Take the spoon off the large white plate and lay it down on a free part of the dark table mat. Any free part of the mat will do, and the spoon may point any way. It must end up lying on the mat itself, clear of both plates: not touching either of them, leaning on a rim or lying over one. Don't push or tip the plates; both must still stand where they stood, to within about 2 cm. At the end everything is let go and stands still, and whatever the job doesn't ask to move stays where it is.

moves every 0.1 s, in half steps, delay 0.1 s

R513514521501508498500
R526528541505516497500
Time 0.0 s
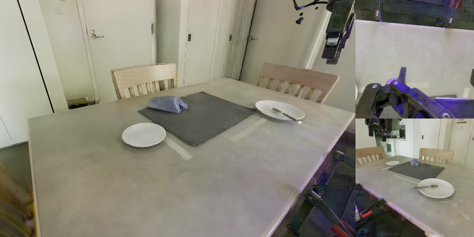C528 R590516353493597476427478435088e654411272

R542544562509526494490
R553554574508530492490
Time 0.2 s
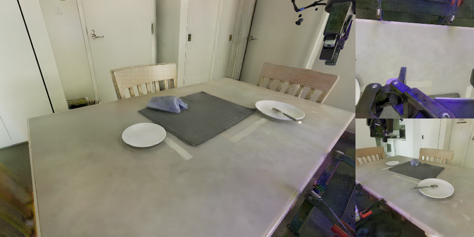C528 R591518356492597478425479437086e653410272

R556556577508532492494
R543544559506524492500
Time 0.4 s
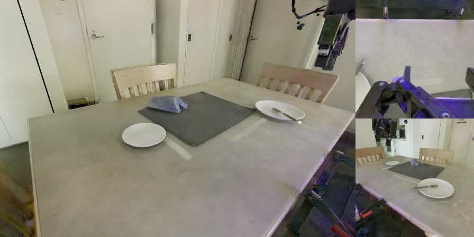C528 R596522362491598481420482443078e650409275

R543544559506524492494
R544546563508526492494
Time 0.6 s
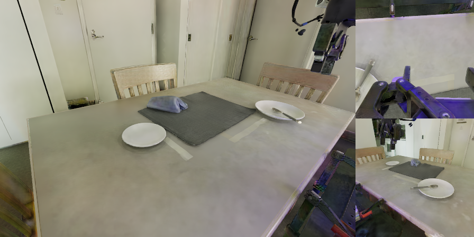C528 R598525365492598482417483446078e648408277

R550550572510530491494
R543540559506524492500
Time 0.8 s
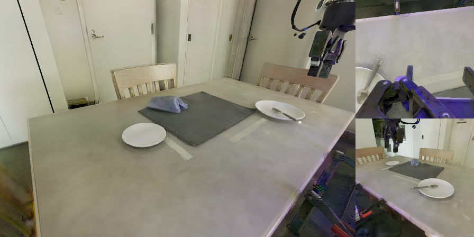C528 R600528369492599485414485451072e646407280

R545544559506526490494
R547548565508528490494
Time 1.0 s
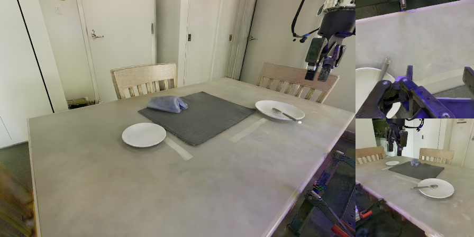C528 R603531373492599487411487456072e644406283

R551552574508530490495
R542542562506524490500
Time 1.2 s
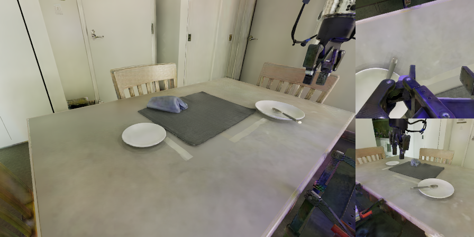C528 R606535377493599490408489462065e642406287

R542548564506524490494
R543552566508526490494
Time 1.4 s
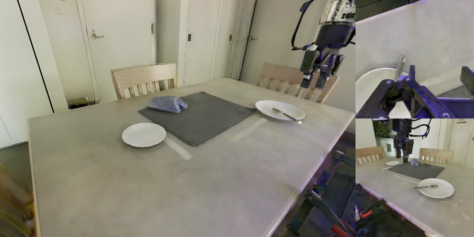C528 R608538380493599492406491467065e639405291

R545554567508526490500
R541548560506524490500
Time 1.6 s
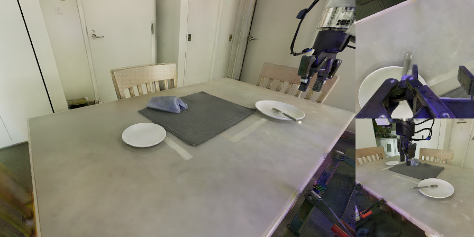C528 R611542384494600494404493473060e637405296

R535546551504520493494
R527542543504518493494
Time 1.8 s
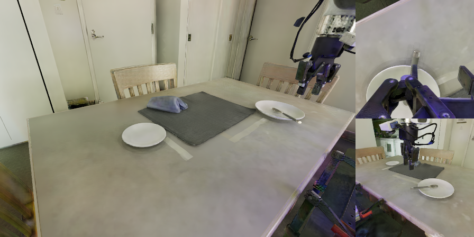C528 R613546387496600496403495478059e635405300

R521538536505516495500
R518532531503516495500
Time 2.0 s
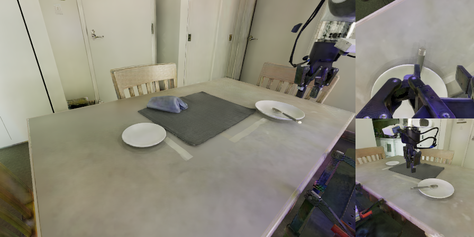C528 R615549390497600497402497481054e633406304

R515526527503514497500
R514520525503514497500
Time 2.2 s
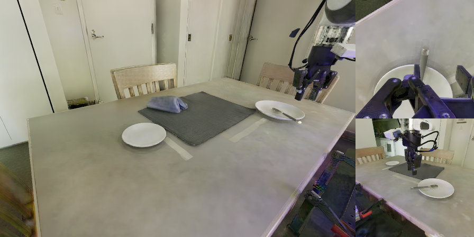C528 R616552391499600498401498484054e631406308

R512518526504512499500
R512516524502512500500
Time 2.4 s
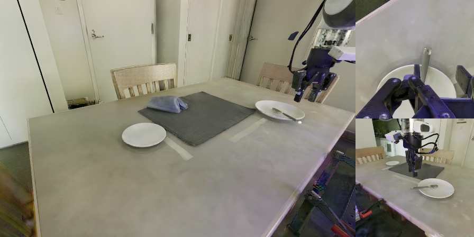C528 R616553391499600499401499485054e630407309

R512516524502512500500
R511514522502510500500
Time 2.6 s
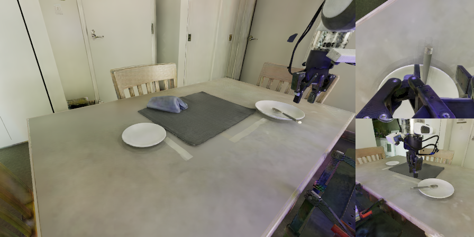C528 R616554392499600499401499487054e630407310

R511510518502508500500
R508504517502506500500
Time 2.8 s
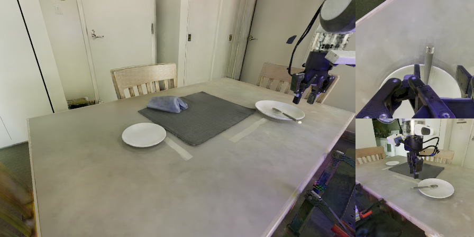C528 R617556393499600499401499489054e629407312

R508500515502506500500
R508498515
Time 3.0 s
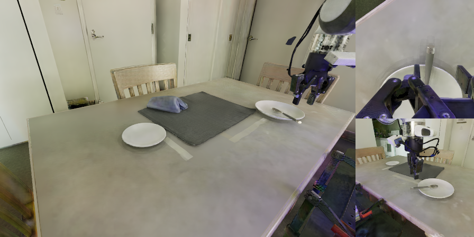C528 R617556393499600499401499489054e629407312

R508498515
R507500511
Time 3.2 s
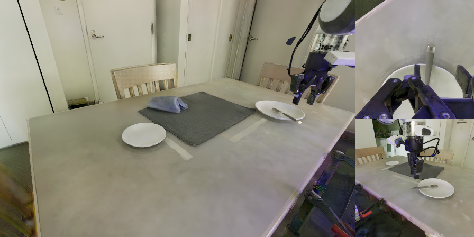C528 R617556394499600500401499490054e629407313

R504500507
hold
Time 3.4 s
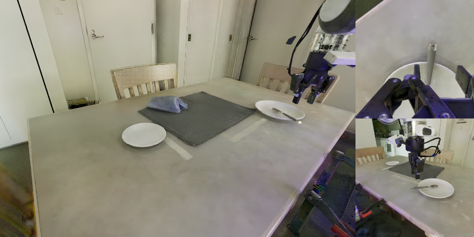C528 R618555394499600500400499491054e628407313

hold
hold
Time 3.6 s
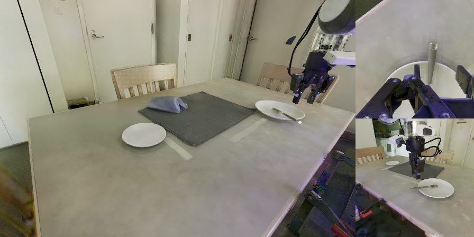C528 R618556395500600500400500491054e628408313

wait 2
R499524496
R499548494
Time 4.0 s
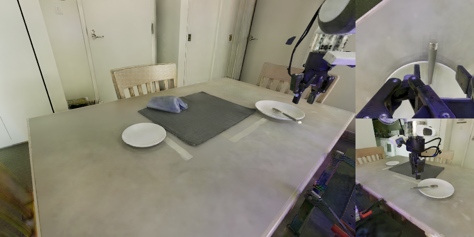C528 R618556395499600500400499492054e628408314

R498572492
R498586490498494499500
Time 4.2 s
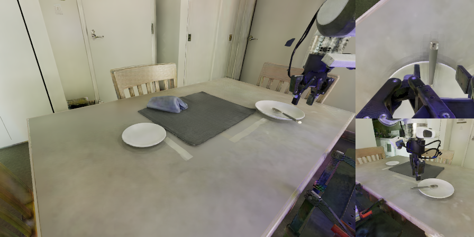C528 R618558395499600501400499494054e627408316

R495580489498492499500
R496568493500492498500
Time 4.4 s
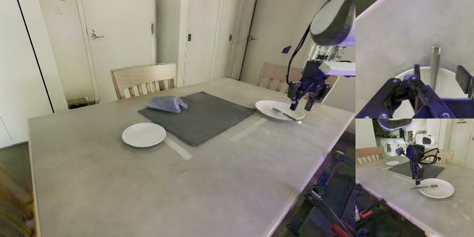C528 R618564394499600500400499494054e624410321

R498548499500492500500
R499534502500492500500
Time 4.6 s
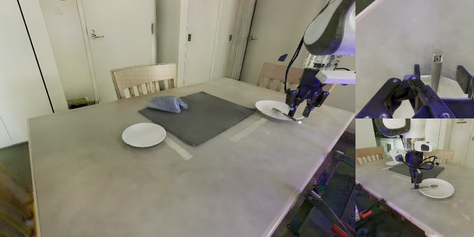C528 R618570393500600500400500494054e621413326

R499522504500494500500
R499514504500494500500
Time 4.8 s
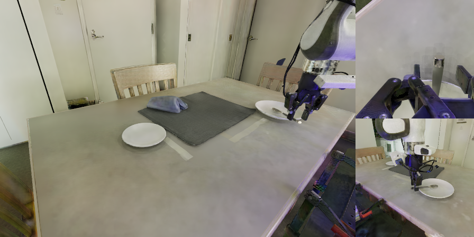C528 R618573393500600500400500493054e620414328

R497510505500494502500
R497508503500494502500
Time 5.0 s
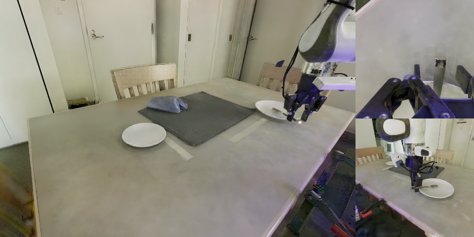C528 R618573393500600500400500494054e619415329

R499506502500494502500
R498504500500494502500
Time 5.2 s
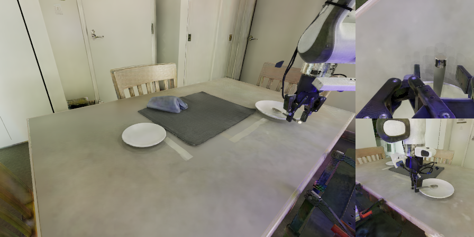C528 R618574394500600500400500494054e619415330

R498502500500494502500
R496502501500492502500
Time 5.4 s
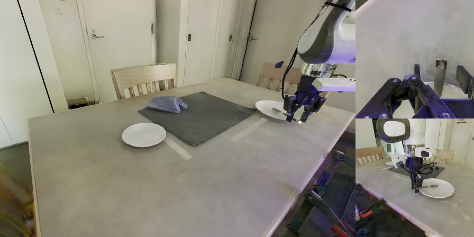C528 R618574394500600500400500494054e619415330

R496502501500492502460
R496500501500494502460
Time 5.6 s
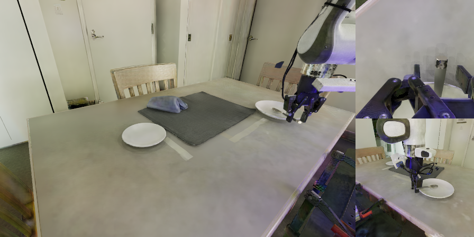C528 R618574394500600500400500493050e619415330

R498500500500496500460
R500500500500496500460
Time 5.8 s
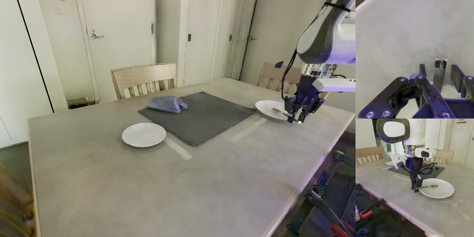C528 R618574394500600500400500492035e619415330

R500500500500498500470
R500500500500498500480
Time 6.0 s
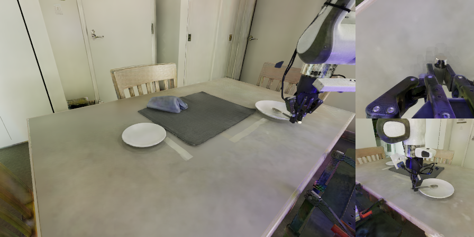C528 R618574394500600500400500491014e619415330

R500500500500500500486
R500500500500500500486
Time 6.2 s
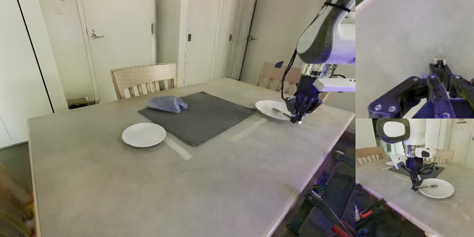C528 R618574394500600500400500490014e619415330

R500500500500500500486
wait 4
R500482500
R500466500
R496436501
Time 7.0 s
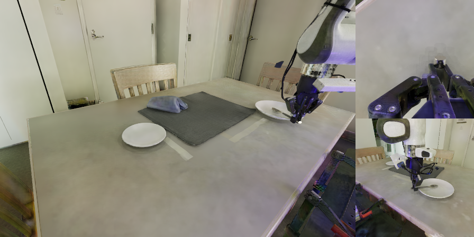C528 R618574394500600500400500490014e619415330

R491408498
R482398494
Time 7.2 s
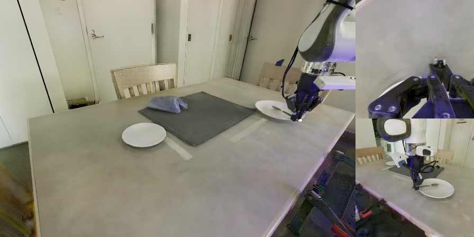C528 R618572395500600501401500489014e620414328

R477398491
R482426484497506503490
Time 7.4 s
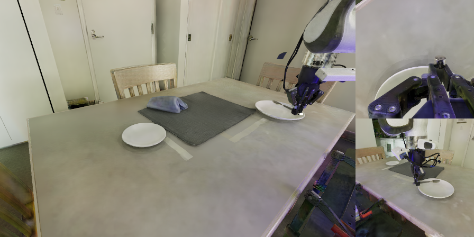C528 R617563397500600502401500488014e623411322

R489454480496506501490
R497478478496504499490
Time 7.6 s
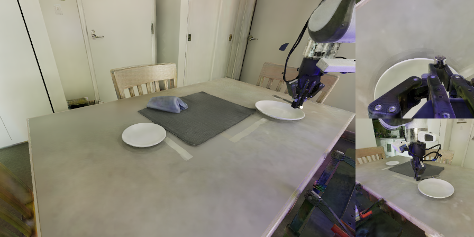C528 R615559398499600502401499489014e625409318

R498490476496504499490
R498494476496504499490
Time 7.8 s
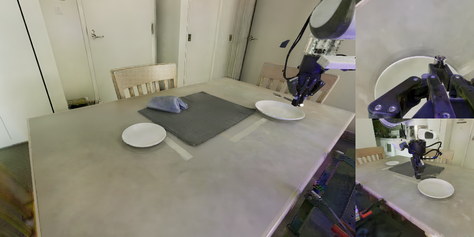C528 R615558398499600502401499489014e625409317

R499492478496504499490
R500492482
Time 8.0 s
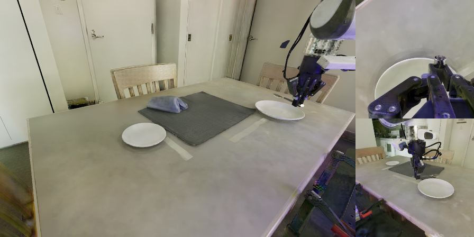C528 R616559397499600501401499489014e626409317

R499490488
R498492492
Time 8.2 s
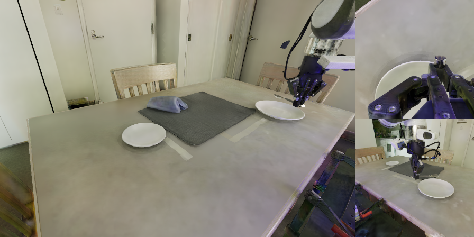C528 R615558395500600500400500490014e626409316

R499496496
hold
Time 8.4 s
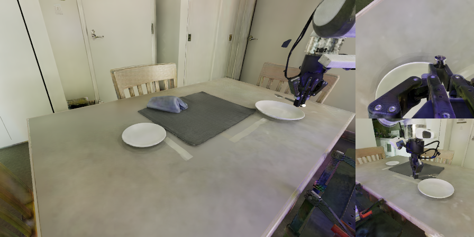C528 R615557395499600500400499491014e627408315

hold
hold
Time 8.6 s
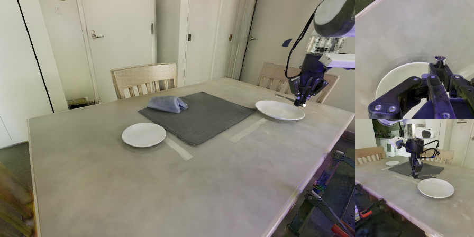C528 R615557394499600500400499491014e627408315

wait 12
R501500504
R499500504
R499498504
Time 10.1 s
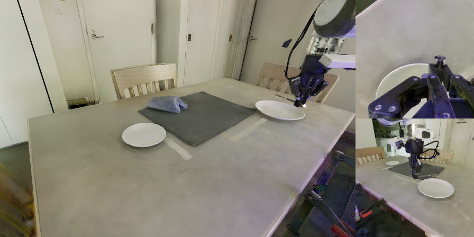C528 R615558394499600500400499491014e627408315

R475498514
R450500522502500500490
R423500529504500499490
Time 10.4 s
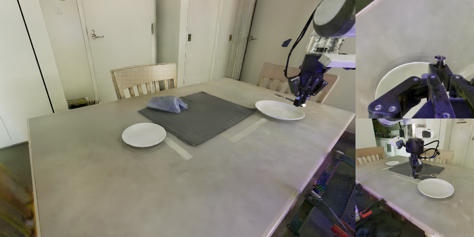C528 R615557395499600500400499490014e626408315

R407504533
R401506534504502501490
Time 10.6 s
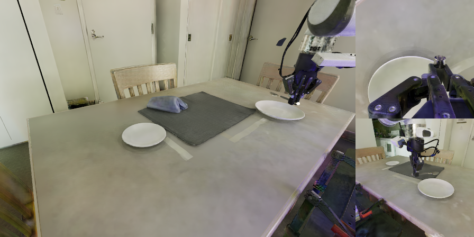C528 R607557398500600502401500489014e624409317

R402506536
R404506538
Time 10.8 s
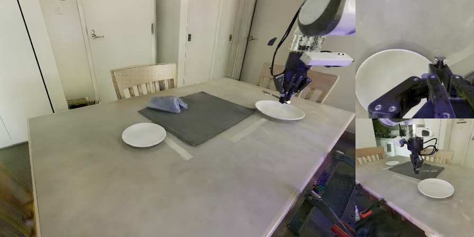C528 R602557400500600503401500489014e622410318

R402506538504504501490
R430506527
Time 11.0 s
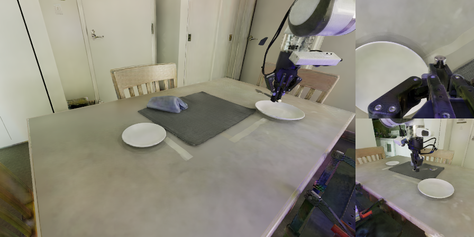C528 R595557402500600504401500489014e619411320

R430506525
R426506526502504501490
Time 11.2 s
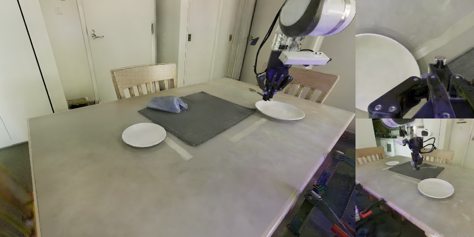C528 R589557405500600505401500489014e616412321

R413504531
R431504523
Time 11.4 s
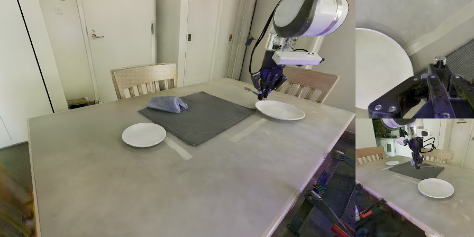C528 R583557407500600507401500489014e613413323

R428508524500504502490
R426510524
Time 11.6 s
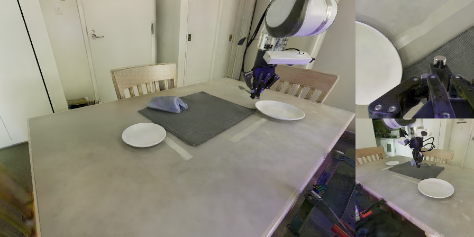C528 R579557409499600507401500488014e611414324

R414512529500506502490
R410530528
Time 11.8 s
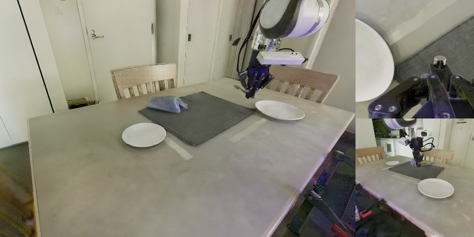C528 R573558411499600509401500489014e608416326

R414548527500504502490
R424560525
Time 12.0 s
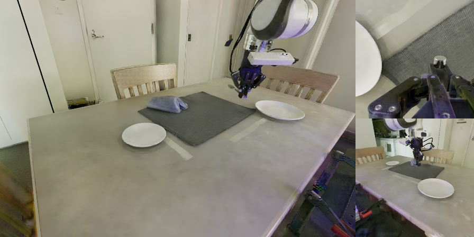C528 R568559413499600509401500489014e606417328

R442574522
R455582519
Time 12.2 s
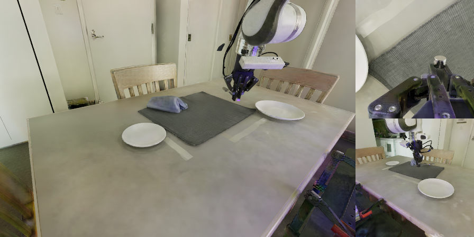C528 R563563414499600509401500489014e602421331

R469574516
R478564511
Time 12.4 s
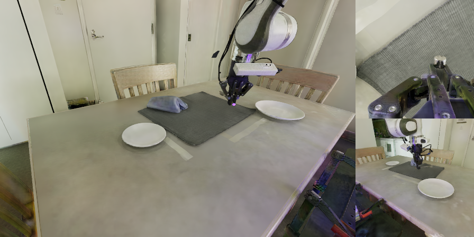C528 R560570415500600509401501488014e598425335

R484546510
R487532507501504504490
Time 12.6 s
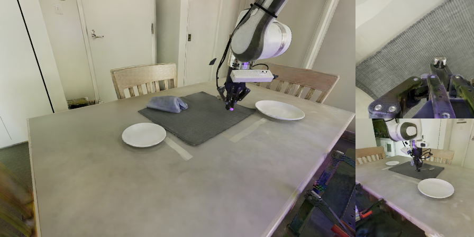C528 R559574415500600509401501489014e596428336

R489520505501504504490
R489514505501504504490
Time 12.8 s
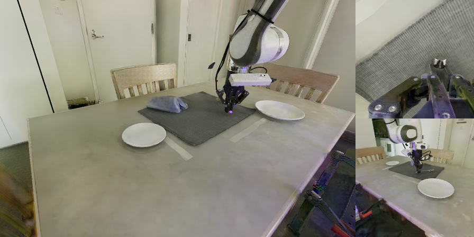C528 R559577416501600509401502488014e595429338

R488510503501504504490
R488508503501506506490
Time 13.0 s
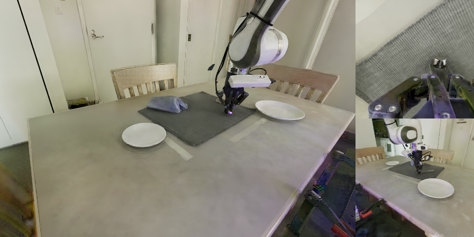C528 R559578416501600509401502488014e594430338

R490506500501506506490
R490504500499504504490
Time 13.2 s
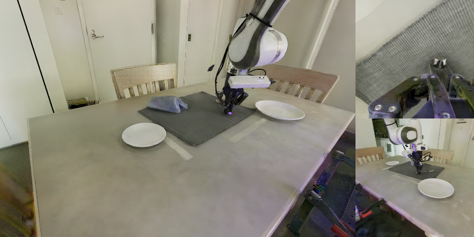C528 R559578416501600510401502489014e594431338

R492502500499504504490
R492502500499504504490
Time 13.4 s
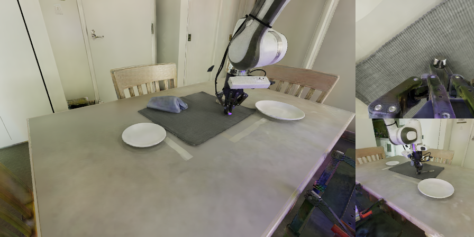C528 R559579416501600510401502489014e594431339

R492502500499504504531
R494502501499504504531
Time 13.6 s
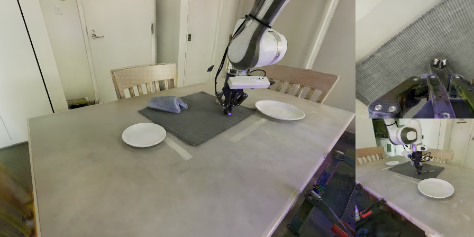C528 R559579416500600509401501489014e594431339

R496500501500502502530
R499500502500500502520
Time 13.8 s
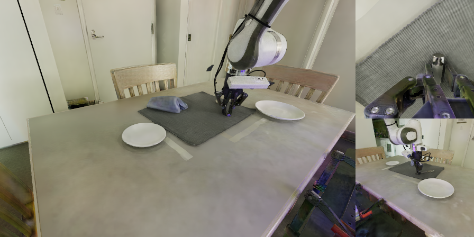C528 R558579416499600509400500490029e594431339

R500476500500500500511
R500454500
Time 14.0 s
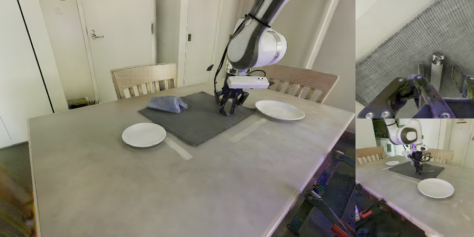C528 R558579416499600509400500491044e594431339

R501412498500500500520
R504374493498500499520
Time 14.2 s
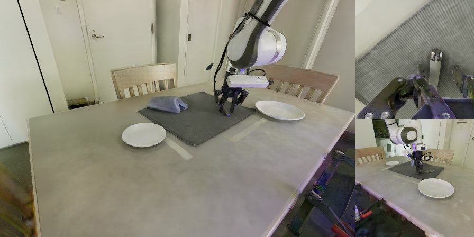C528 R557576418498599510400499491045e595429338

R509356487497500497540
R514354482497498497534
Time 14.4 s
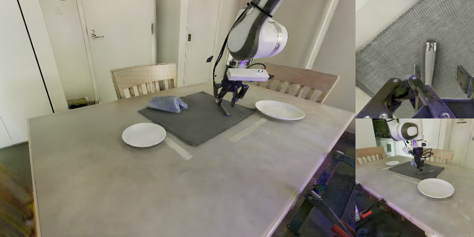C528 R556570419497599510400498491058e597427336

R517396477499498494525
R520440472497500495515
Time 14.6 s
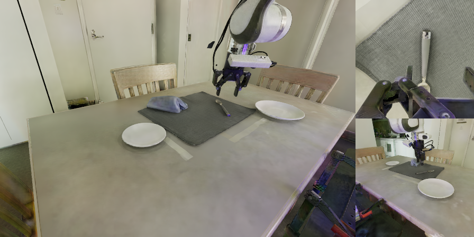C528 R555559420496599511400497491077e600422332

R523476470496500493506
R524494472496500493500
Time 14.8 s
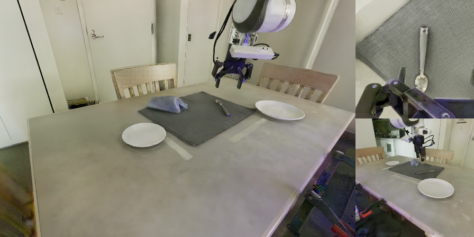C528 R555554420496599511401497491088e602420330

R522498474498500492500
R521494478498500492500
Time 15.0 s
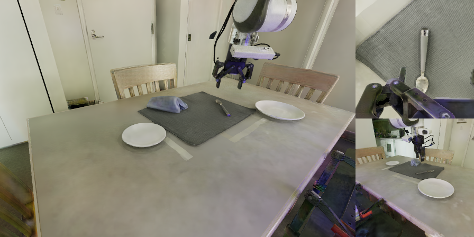C528 R556555419497599510400497491088e602420329

R516492482
R509488486
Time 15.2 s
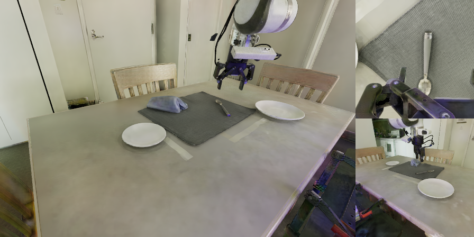C528 R557555418498600510400499491088e602419329

R504490493
R503494497
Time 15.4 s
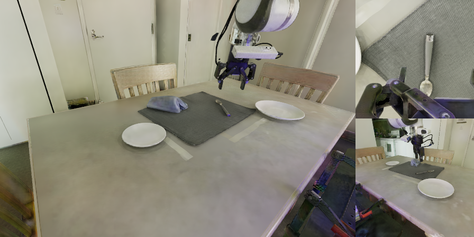C528 R558554416499600509400500491088e602419328

hold
hold
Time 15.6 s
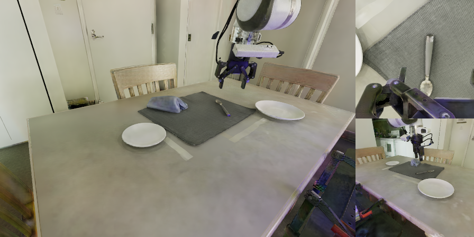C528 R558553416499600509400500491088e603418327

R499504502
R497504503
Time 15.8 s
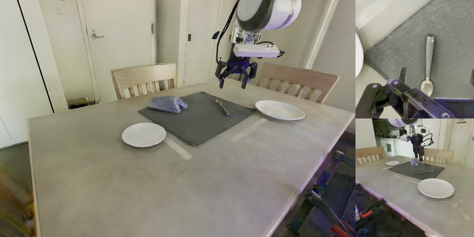C528 R558554416499600509400500491088e603418327

R497502503
R497502503
R497502503
R497502503
R497502503
R497502503
R497502503
R497502503
R499502502
R499502502
R499502502
R499502502
R499502502
R499502502
R497502503
R499500502
R499500502
hold
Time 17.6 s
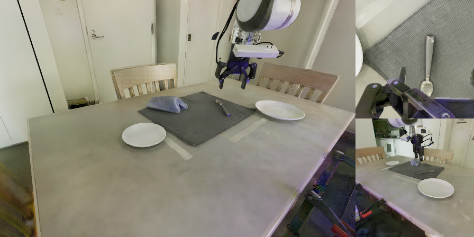C528 R558554416499600509400500491088e603418327

hold
hold
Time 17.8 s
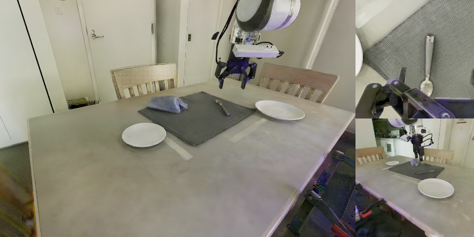C528 R558554416499600509400500491088e603418327

hold
hold
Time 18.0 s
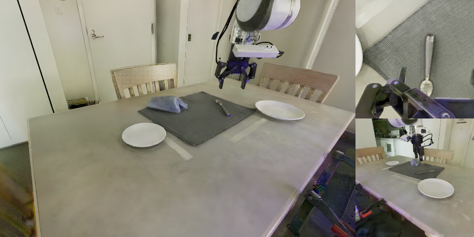C528 R558554416499600509400500491088e603418327

done
